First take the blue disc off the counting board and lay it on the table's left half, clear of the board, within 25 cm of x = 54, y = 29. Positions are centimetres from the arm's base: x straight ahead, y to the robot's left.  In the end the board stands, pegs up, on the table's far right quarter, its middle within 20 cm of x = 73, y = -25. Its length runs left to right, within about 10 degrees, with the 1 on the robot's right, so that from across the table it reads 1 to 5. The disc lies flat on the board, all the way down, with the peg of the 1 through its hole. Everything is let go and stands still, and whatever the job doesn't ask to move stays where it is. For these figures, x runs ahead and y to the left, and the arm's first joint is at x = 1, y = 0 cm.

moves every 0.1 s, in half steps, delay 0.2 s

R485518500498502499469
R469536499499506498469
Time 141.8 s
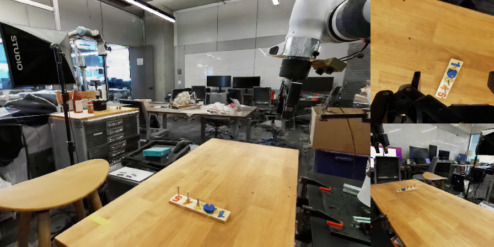C512 R574529402486599508474504404088e698444378

R440570499497510497471
R415600497495514494481
R398622498494518492490
R385634499493520489500
R377634498491520489500
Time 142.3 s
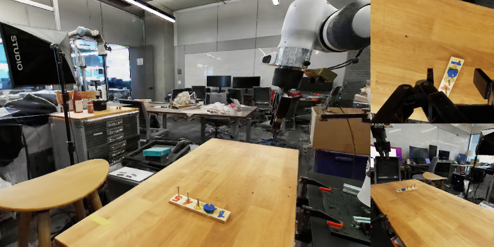C512 R566540402487599508469504405057e685438381

R371634499491518487500
R368634500491518489500
R367634497491518489500
R370638496490520491500
R372638495490520491500
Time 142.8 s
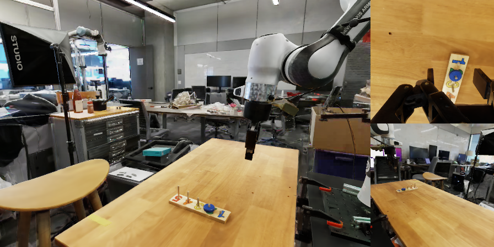C512 R547563402494600506459503409057e649433391

R385630494490518493500
R396618498492516493500
R418598502495514496500
R434580503497510497500
R452558500500506500500
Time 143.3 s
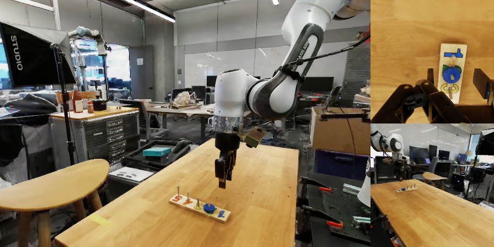C512 R530585401500600500450500413057e620442405

R465544500
R474530503
R480524502
R486516504
R488510505
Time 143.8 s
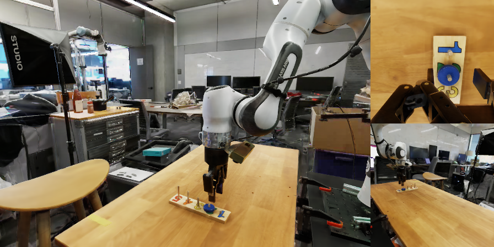C512 R525594401501600499448500414057e610449409

R490504505
R490502505
R492502506
R492502506
R494502505
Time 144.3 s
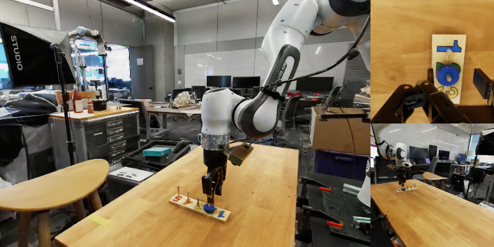C512 R525595401501600499448500415057e609450409

R496502501
hold
hold
hold
hold
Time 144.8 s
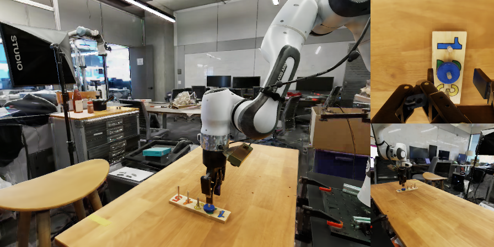C512 R524595401500600501448501415057e608450409

hold
R491504508
R481510515
R481524515
R486536511
R493540504
R496540499
R497532497
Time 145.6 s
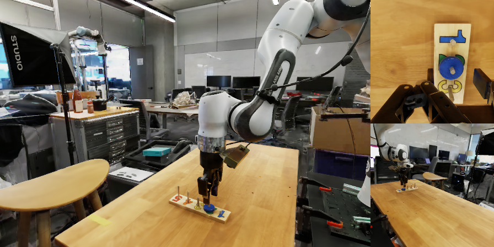C512 R522599404500600501448501415057e606452410

R497526497
R496518499
R496514499
R498508499
R498504499
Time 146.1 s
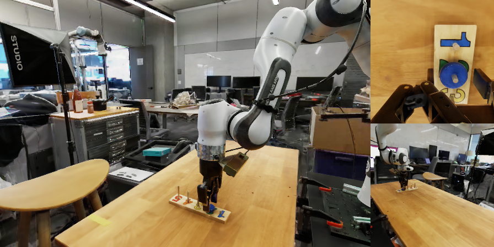C512 R521604403500600500448501415057e602456410

hold
hold
R498502501
R496504501
R496504501
R496504499
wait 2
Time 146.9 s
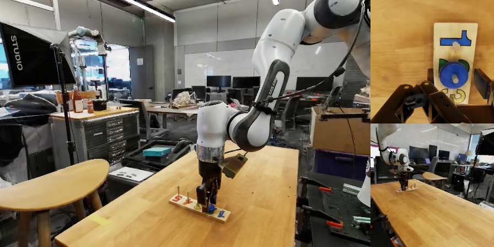C512 R521605404500600501448501415057e601457410

hold
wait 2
R500500500500500500460
R502500501500500500460
R502500501500500500460
R502500501500500500460
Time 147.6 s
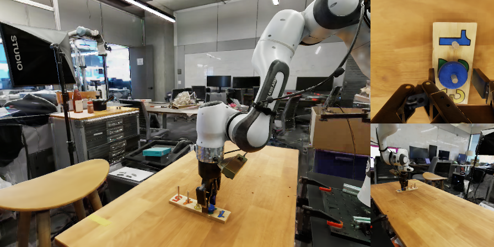C512 R521605403500600501448501415045e601457410

R502500501500500500463
R502500501500500500463
R502500501500500500463
hold
hold
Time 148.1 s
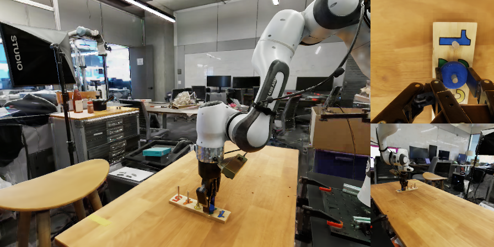C512 R521605403500600501448501415038e602456410

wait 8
R506488500
R513476500
R515464498
R517454499
R518436503
R519422506
R526422545
R533428583497500495490
R539456618496498493490
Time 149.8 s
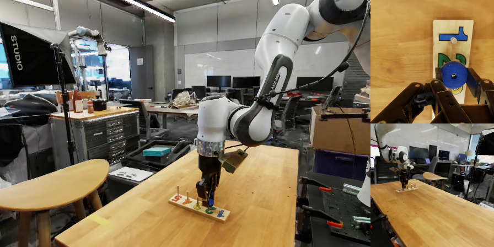C512 R520598405498600502447500415038e605453411

R542482636496498493490
R536520609495498494490
R527548577493498494490
R514562531493498496490
R499566504494496498490
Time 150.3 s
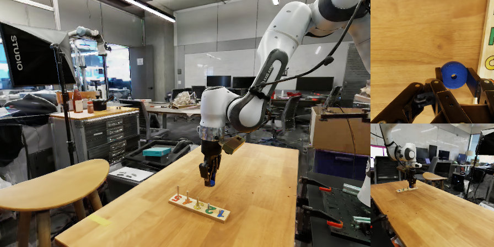C512 R525596430500600503446502416038e609451416

R490556493494496500490
R485544495
R484530499
R485522502
R484512504
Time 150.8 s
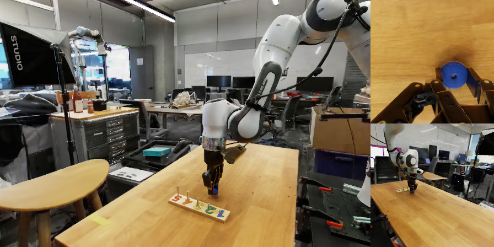C512 R527606430501600500446500416038e605456420

R485506502
R487500502
R487500502
R489500503
R489500503
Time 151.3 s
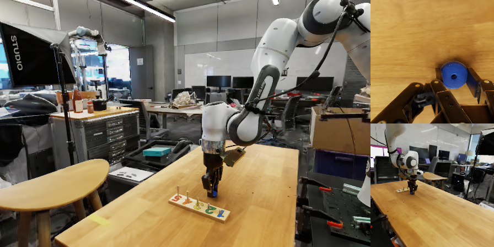C512 R527608430500600500446500416038e604457420

R491500502
R494500500
hold
hold
hold
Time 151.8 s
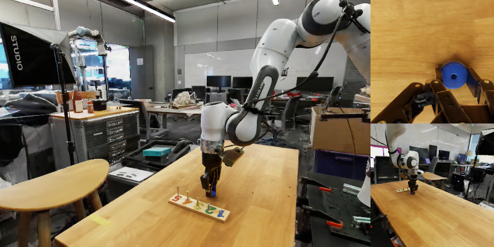C512 R525608430500600500448500415038e604458420

hold
hold
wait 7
R502500499501500498540
R502500499501500498540
R502500499500500500540
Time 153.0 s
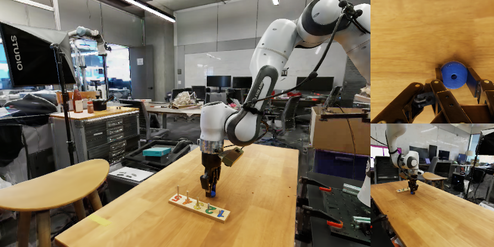C512 R525608430500600500448500415038e603458420

R498498499500500500534
R498478501500500500525
R498458501500500500516
R492428485502500501507
R487402467
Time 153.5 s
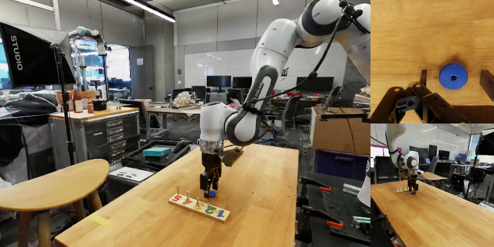C512 R525607430501600500448500415080e604457419

R475412432
R468430407
R468460405
R470482412
R476494434
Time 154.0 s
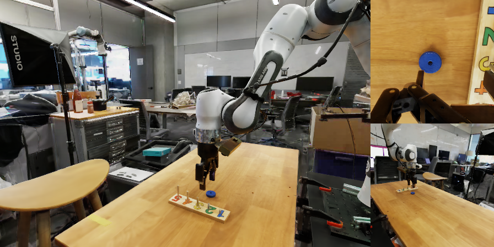C512 R520595419501600501449501414080e607452414

R478498454
R482500470
R482502476
R485504481
R487506481
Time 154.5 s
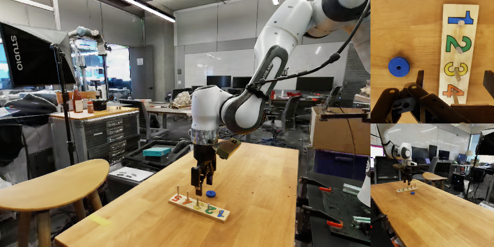C512 R517593409501600501449501414080e606452410

R489506486
R490504491
R491504495
R492504498
R495504496
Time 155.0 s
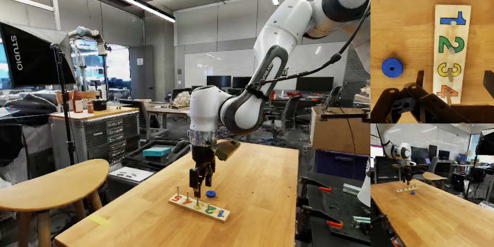C512 R516593407501600501449501414080e605453409

R495504496
R495504496
R496502499
hold
hold
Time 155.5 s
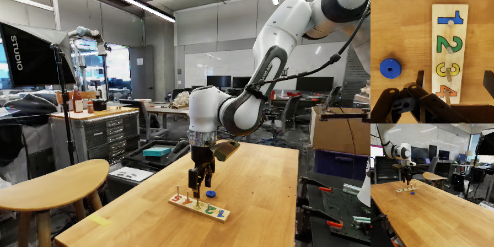C512 R515594407501600500448501415080e605453409

R501500504
R501500504
hold
hold
hold
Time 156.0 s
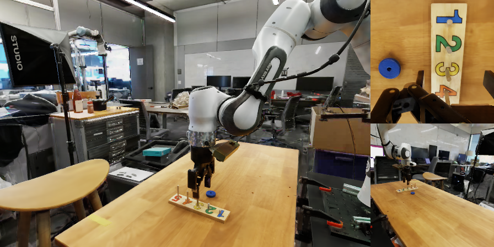C512 R515594407501600500447501415080e604453409

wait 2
R491508508
R480518517
R478538516
R481558515
R486564511
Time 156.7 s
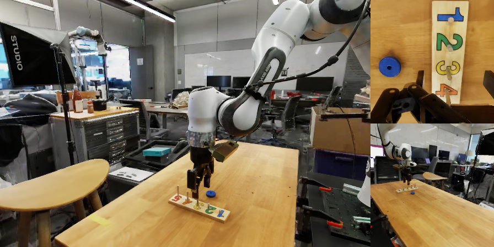C512 R514595408501600501448501415080e603455410

R488562507
R486550506
R484538504500498506500
R484528504500498506500
R485520502502498507500
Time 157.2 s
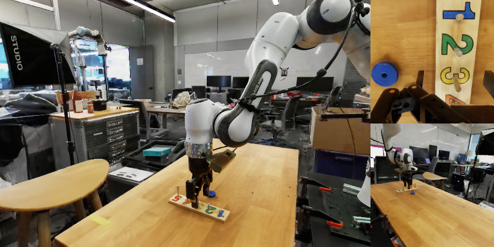C512 R514605409503600500448501415080e599460412

R484514504502498507500
R486508504502498507500
R486506504502500507500
R486504504502500507500
R486506504502500507500
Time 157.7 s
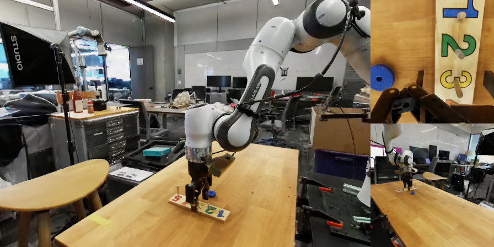C512 R513607409503600499448501415080e597462413

R484508504502500507500
R489508503
R489506501
R491504502
R491502502
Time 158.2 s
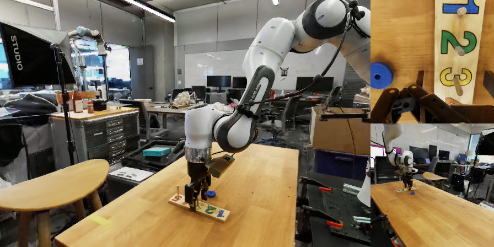C512 R512608409502600500448501415080e597463413

R493502502
R494502500
R496502501
hold
hold
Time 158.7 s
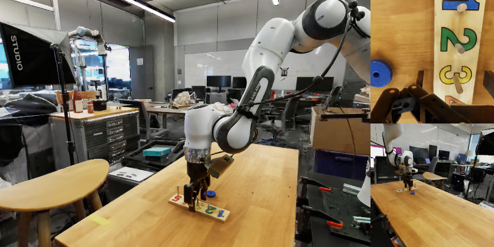C512 R511608409501600500448500415080e596463412

hold
hold
hold
R502500499500500500460
R502500499500500500460
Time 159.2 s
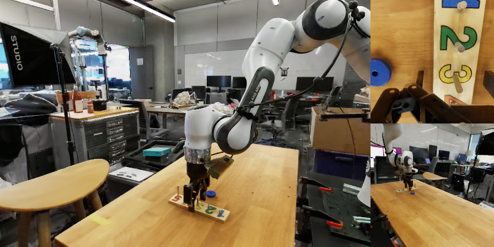C512 R511608410500600501448500415080e596463412

R502500499500500500460
R502500499498500499460
R502500499498500499460
R502500499498500499460
R502500499498500499460
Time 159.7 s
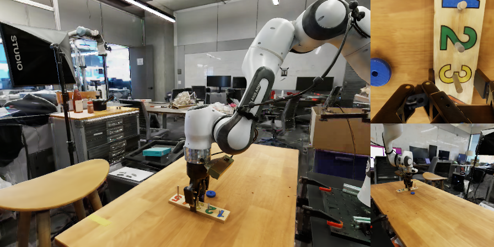C512 R511608410500600501448500415055e596463412

R502500499498500499460
hold
hold
hold
hold
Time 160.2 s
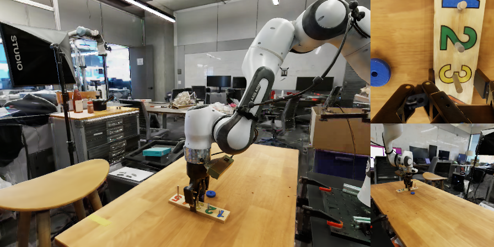C512 R511608409500600500447500415055e596463412

hold
hold
hold
hold
hold
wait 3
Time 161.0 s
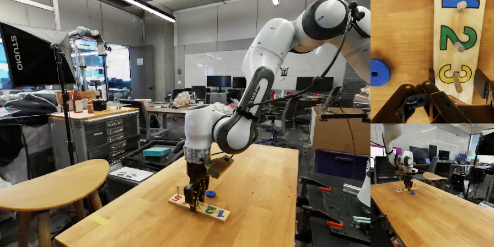C512 R511608410500600500448500415055e597463412

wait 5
R502478499
R502454499
R510428524502490499490
R515404555502480499490
R526408594502468499490
R535424619502458499490
R542448632502452501490
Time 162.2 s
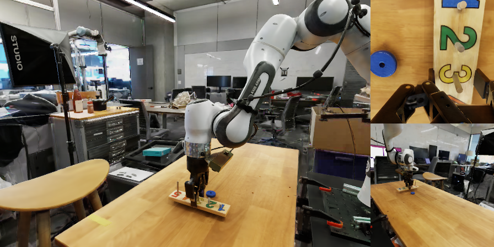C512 R512601414500600499456499410055e600460415

R544468632502448501490
R541478627502446501490
R536482624502446501490
R531480624504444501490
R529480626504444501490
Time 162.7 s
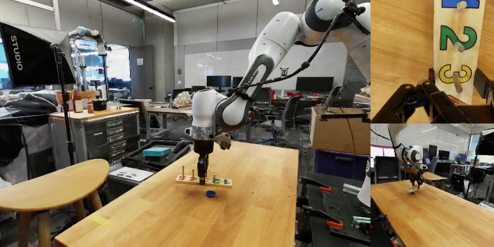C512 R520597439500600499486499401055e608456424

R528482628504444499490
R525484631504444499490
R522484636504442499490
R517486639504442499490
R514490642504444499490
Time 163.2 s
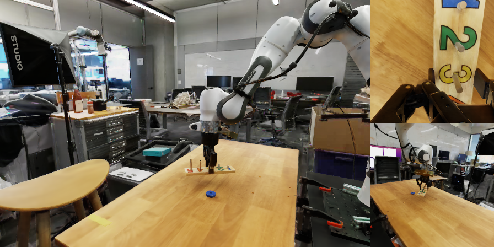C512 R528595461500600498521498402055e614456433

R511494643504444501490
R511496643504444501490
R511496643504444501490
R510496645504444499490
R510496645504444499490
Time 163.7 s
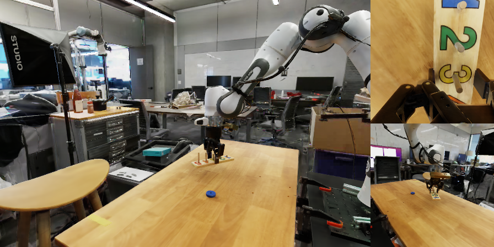C512 R535595485500600498554499416055e619460443

R510504647504444499490
R512510648504444499490
R510528634504450499490
R507542623504458499490
R498552591504472499490
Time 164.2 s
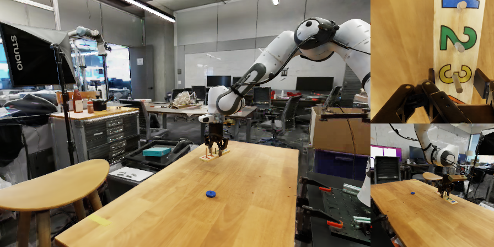C512 R541596509500600499579499439055e623467452

R490556568502484499490
R486548546502492499490
R485538535505496497490
R488526532507498498490
R489518530507498498490
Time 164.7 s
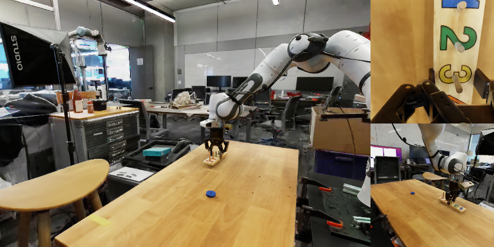C512 R542606517499600497586499449055e623476459

R489508528509498498490
R489506528509498498490
R490504526509498498490
R490504526509500498490
R490504526509500498490
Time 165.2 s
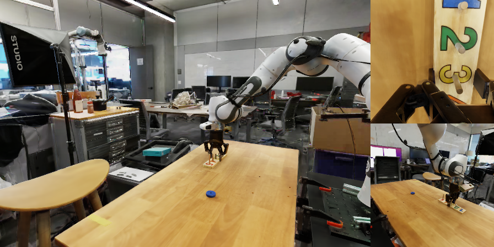C512 R542608517499600496586499449054e622478460

R490504526509500498490
R491502524507500498490
R492502519505502497490
R497502516
R499502510
R503502505
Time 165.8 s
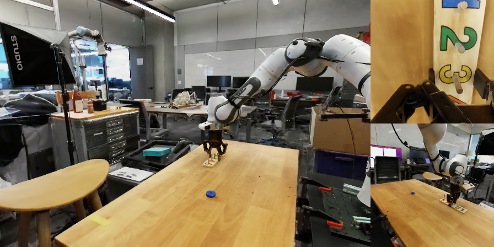C512 R541608520499600499587500450055e621479460

R504502501
R504502499
R504502499
R504502499
R504502499
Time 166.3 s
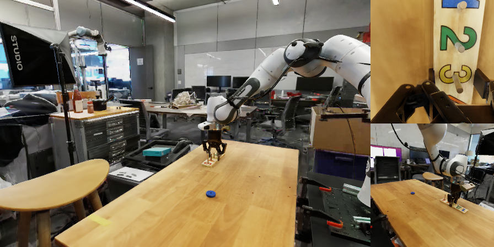C512 R540608521500600500586500449055e621480460

R504502499
R502502499500500500528
R502502499500500500528
R502502499500500500528
R501498498500500500521
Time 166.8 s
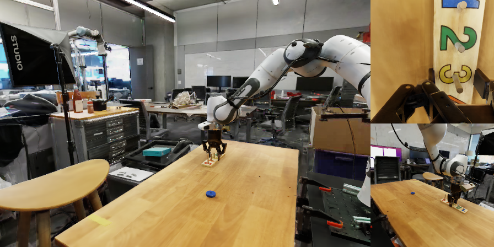C512 R541608521500600500586500449061e621480460

R497470497499498502512
R494444498
R495404490
R496368480
R494360438
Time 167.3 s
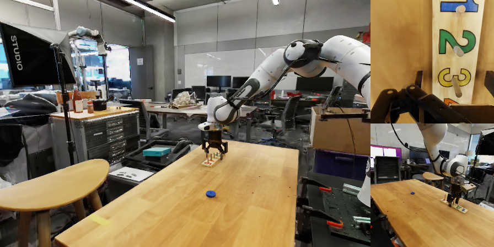C512 R541606522501600501586500449082e621478459

R494368396
R496406353
R500438327
R503466317
R500480318
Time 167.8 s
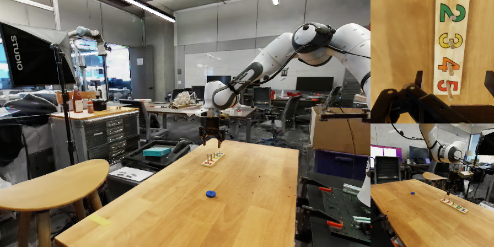C512 R535587509501600501587500450082e622466451

R497484324
R498484328
R496482332501504504482
R496480334500504506482
R495480336500504506485
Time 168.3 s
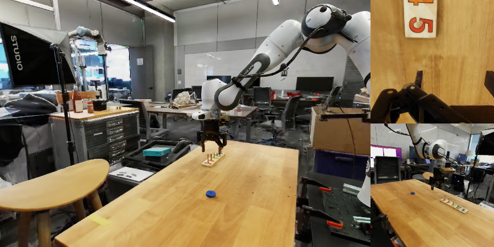C512 R531587478503600500587498451080e621457441

R495480336500502506494
R495488342500502506500
R495496344500502506500
R498512370500504506500
R501524392501504504500
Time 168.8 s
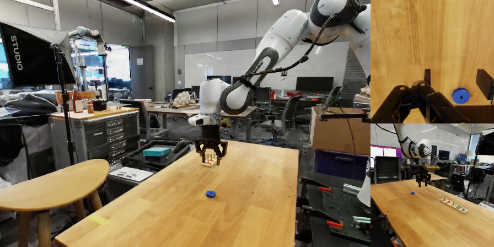C512 R527588449502600500587498451064e618452431

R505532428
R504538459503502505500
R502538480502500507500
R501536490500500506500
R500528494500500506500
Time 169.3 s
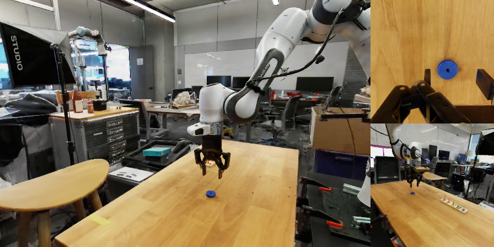C512 R527593434503600500586498449064e614452427

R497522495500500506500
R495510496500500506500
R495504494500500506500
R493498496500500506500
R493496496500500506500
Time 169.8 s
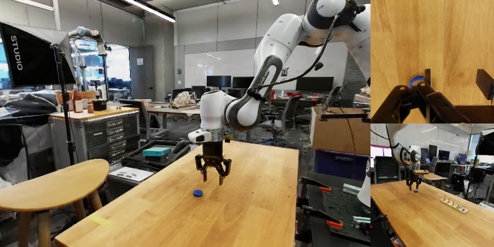C512 R528598434503600500586497449064e612454428

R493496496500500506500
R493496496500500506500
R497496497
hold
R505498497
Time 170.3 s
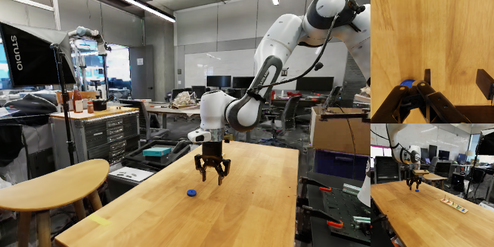C512 R526598434501600500586499449064e612454428

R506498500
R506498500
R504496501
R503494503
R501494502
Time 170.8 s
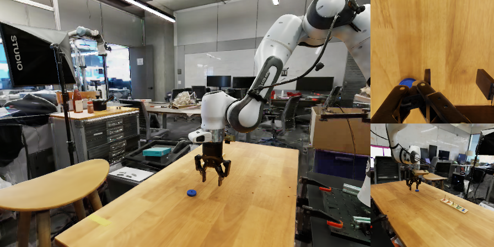C512 R527599433500600499586500449064e612454428

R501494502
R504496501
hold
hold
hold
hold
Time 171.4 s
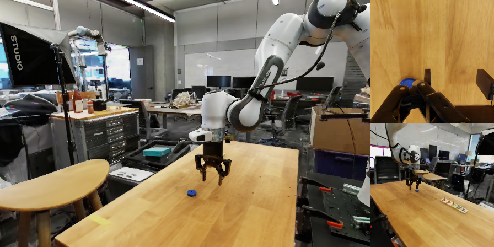C512 R527598433500600500586500449064e612454428

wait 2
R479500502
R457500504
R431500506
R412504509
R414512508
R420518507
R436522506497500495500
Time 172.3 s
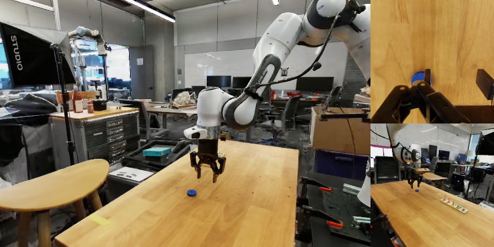C512 R519595434498600502586503450064e610455427

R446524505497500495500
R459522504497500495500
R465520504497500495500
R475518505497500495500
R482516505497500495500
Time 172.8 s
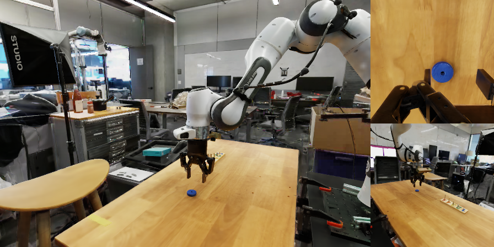C512 R510596435498600501586503450064e606460428

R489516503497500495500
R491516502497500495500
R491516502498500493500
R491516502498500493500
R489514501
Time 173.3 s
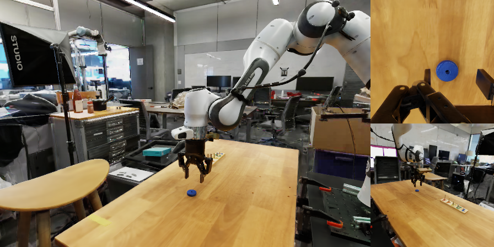C512 R509596435498600501586502449064e605461429

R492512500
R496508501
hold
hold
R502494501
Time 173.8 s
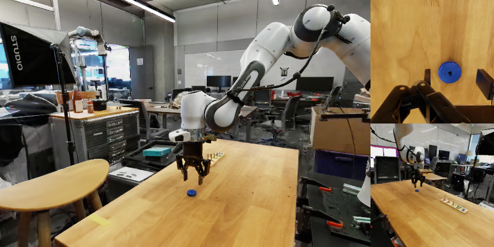C512 R508599435500600500586500449064e603464429

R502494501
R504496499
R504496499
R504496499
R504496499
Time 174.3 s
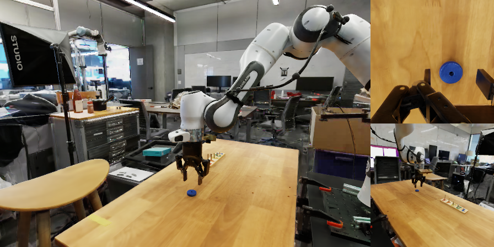C512 R508598435500600500586500449064e603464429

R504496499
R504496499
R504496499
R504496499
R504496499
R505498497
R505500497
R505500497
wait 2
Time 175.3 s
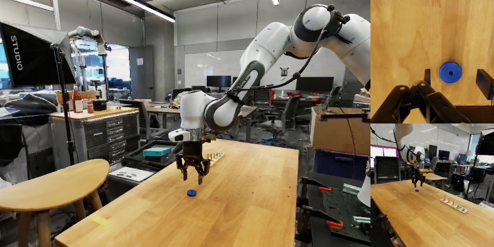C512 R508598435501600500586500450064e603463429

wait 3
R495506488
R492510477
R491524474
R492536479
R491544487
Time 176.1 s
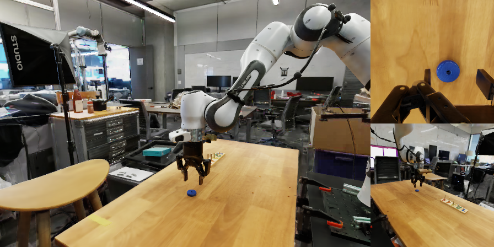C512 R508598433501600501587499450064e603464429

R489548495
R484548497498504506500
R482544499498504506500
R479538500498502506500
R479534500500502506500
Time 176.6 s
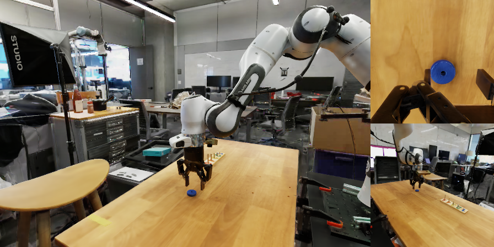C512 R510603432503600500587498450064e601465428

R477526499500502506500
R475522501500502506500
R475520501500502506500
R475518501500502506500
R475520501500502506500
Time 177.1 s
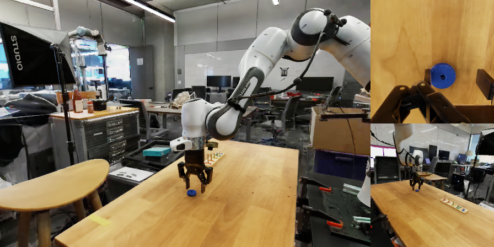C512 R510605432502600500587498450064e600467429

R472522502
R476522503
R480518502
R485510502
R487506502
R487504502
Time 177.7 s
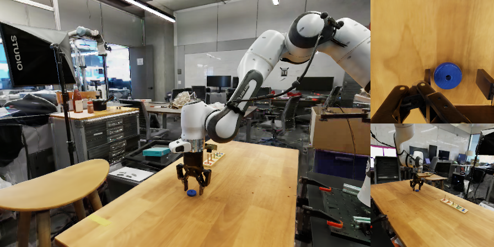C512 R509607432501600499586499450064e599468429

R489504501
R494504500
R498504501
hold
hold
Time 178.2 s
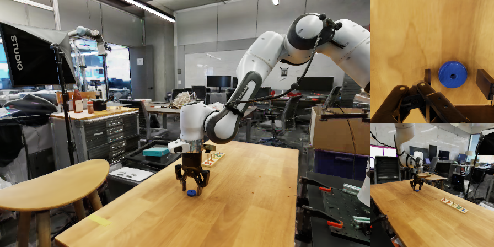C512 R507608432500600500586500449064e599469429

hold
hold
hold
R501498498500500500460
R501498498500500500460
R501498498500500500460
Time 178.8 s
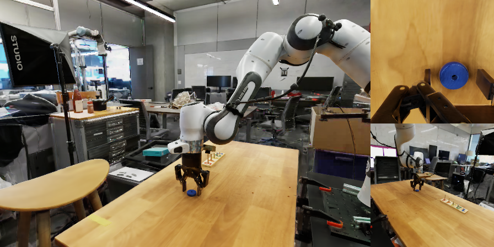C512 R507608432500600500586500449061e599470430

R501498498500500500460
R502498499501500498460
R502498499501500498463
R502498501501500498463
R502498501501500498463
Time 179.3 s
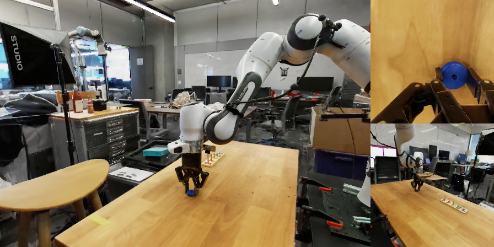C512 R507608432500600500586500449038e598470430

hold
hold
hold
hold
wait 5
R502478501
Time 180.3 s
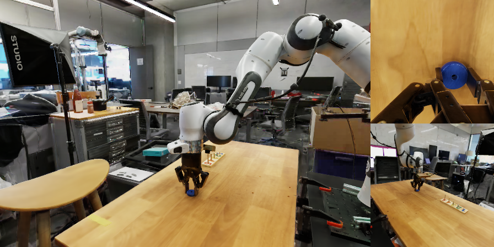C512 R507608432500600500586500449038e599469429

R501456502
R509420519
R519388535
R537388565
R555402594
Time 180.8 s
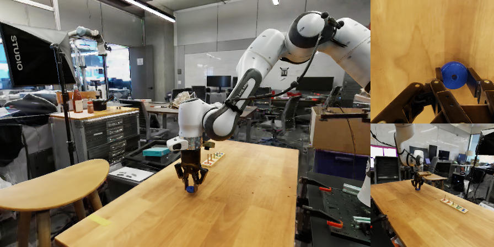C512 R506601435501600502586501449038e601466429

R574438614494496500490
R583470621493496502490
R583490619491496502490
R578500615491496502490
R570500615493496502490
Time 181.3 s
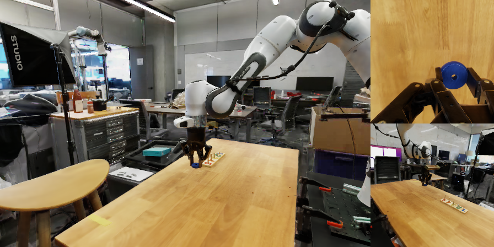C512 R515588459501600503585501448038e611459433

R565498618493496504490
R562498619494496505490
R557496624494496505490
R554496627494496505490
R549500628493496504490
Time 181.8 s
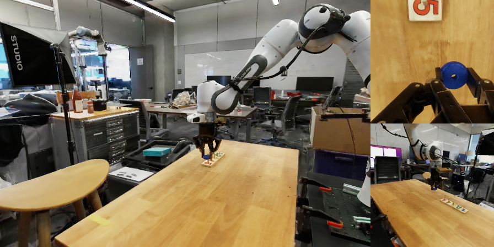C512 R529589484502600503586500448038e618459441

R547504627493496504490
R544510630492496506490
R544514630492496506490
R542514632490498505490
R540520631490498505490
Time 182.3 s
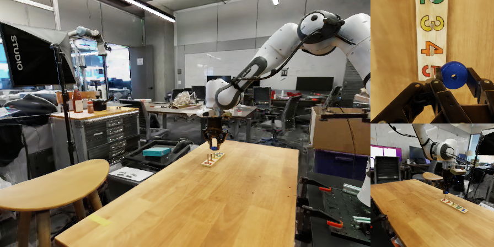C512 R541587510502600504586500449038e623462448

R538524631492496506490
R529536613491496508490
R521546596491496508490
R508556565491496508490
R497560543491496508490
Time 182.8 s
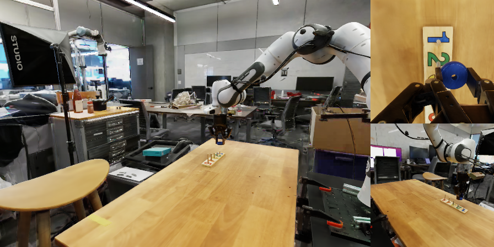C512 R552589533503600503586499448038e625469456

R489556522492498506490
R488550511494498507490
R488540505494498507490
R491532503496496505490
R491524503496496505490
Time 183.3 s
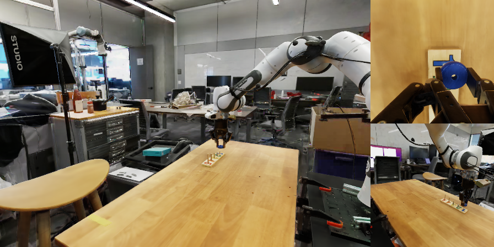C512 R553597538503600501585499448038e624477460

R490518505498496506490
R492514506498496506490
R493512504498496506490
R491516508498496506490
R491520510498496506490
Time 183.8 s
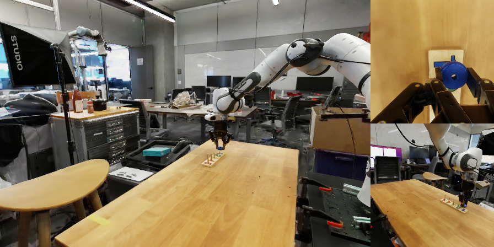C512 R552598538503600501586498448038e624479461

R489520509498498506490
R489516507498498506490
R490514505498498506490
R491510503498498506490
R493510504498498506490
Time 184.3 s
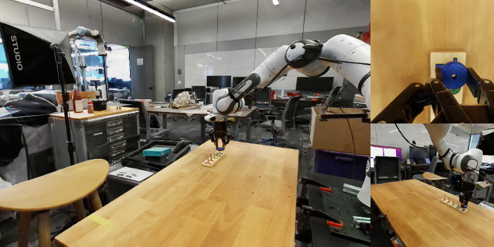C512 R552599539502600501586499449038e624480461

R493510504498498506490
R493510504
R493508504
R495506503
R498502501
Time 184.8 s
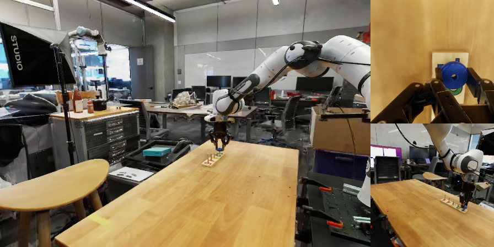C512 R551600539501600500586499450038e623481462

hold
hold
hold
hold
hold
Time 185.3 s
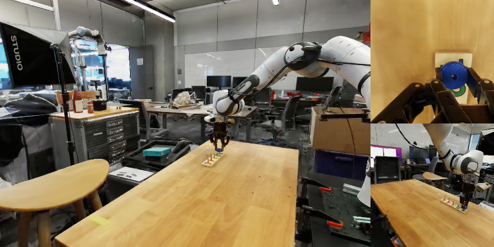C512 R551601540500600500586500450038e623482462

R503500497
R503502497
R504506495498500499490
R506508493
R506510493
R507512492
R504514493
R504514495
R504514495
R503514497
R501516498
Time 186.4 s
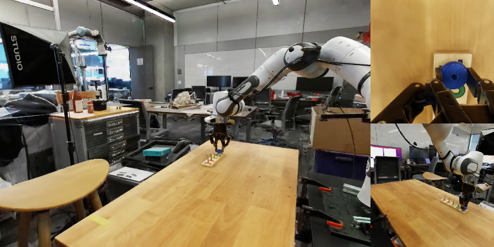C512 R551603539500600500586500450038e623482462

R501518498
R500514500
R500510500
R499506502
R499504502
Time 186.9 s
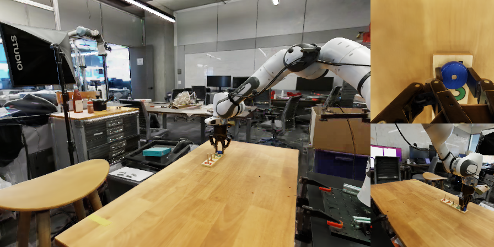C512 R551605539500600499586500450038e623483463

R499504502
R499504502
R499504502
R498504501
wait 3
R500500500502500501525
R500500500500500500525
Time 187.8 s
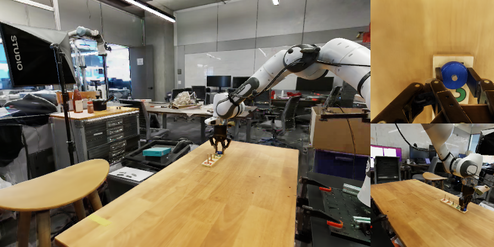C512 R551605539500600499586500450038e623483463

R501500498501500498525
R501500498501500498517
R501500498501500498509
hold
hold
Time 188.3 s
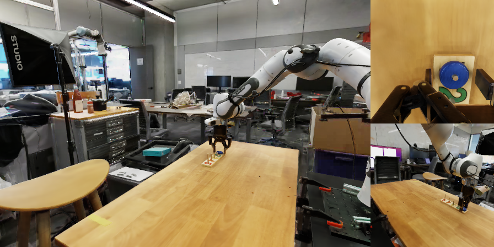C512 R551605539499600499587500450062e623484463

R504498501
R504498501
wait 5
R502488501
R502478499
R502464499
R504454495
R504430493
R505410489
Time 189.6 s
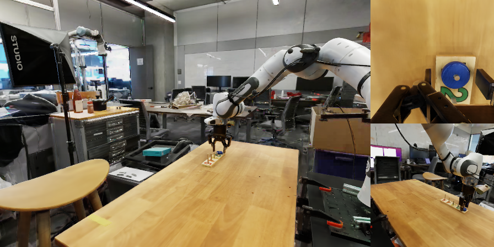C512 R550603540499600501587501450062e623482462

R507404485
R506404481
R506420475494502500500
R506438473493502502500
R507454471491502503500
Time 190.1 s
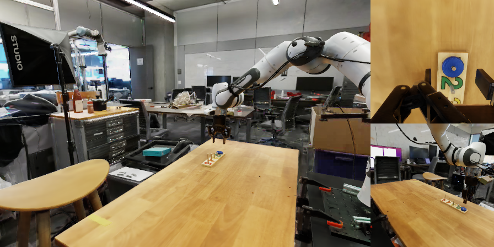C512 R550588543501600504587501450062e624476460

R509466469491502503500
R510474467491502503500
R509478469491502503500
R510482467489502503500
R509486469489502503500
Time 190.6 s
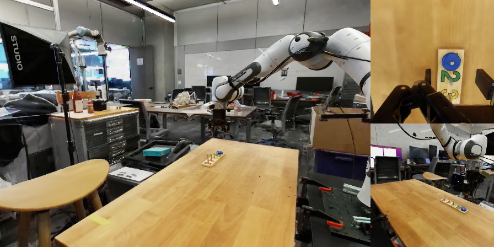C512 R550582543501600504587501450062e625473458

R507490469491500503500
R507492471491500503500
R507492471491500503500
R507492471491500503500
R508492475493500502500
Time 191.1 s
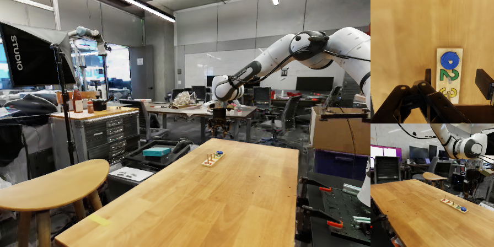C512 R550581542501600503586501450062e625472458

R507492483
R505496491
R501498496
hold
hold
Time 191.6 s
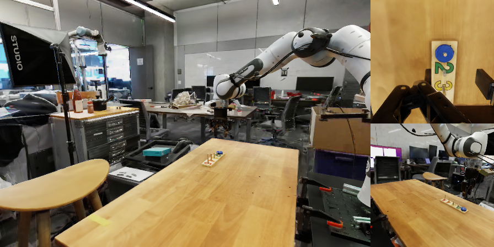C512 R551580539500600500586500449062e626470457

R499502504
R499502504
R499502504
R499502504
R499502504
R499502504
R499502504
R499502504
R497502503
R497502503
R497502503
R497502503
R497502503
R497502503
R497502503
R497502503
R497502503
R497502503
R497502503
R497500503
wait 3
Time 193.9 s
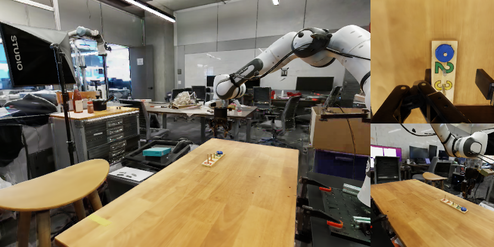C512 R551580539500600500586500449062e626470457

done
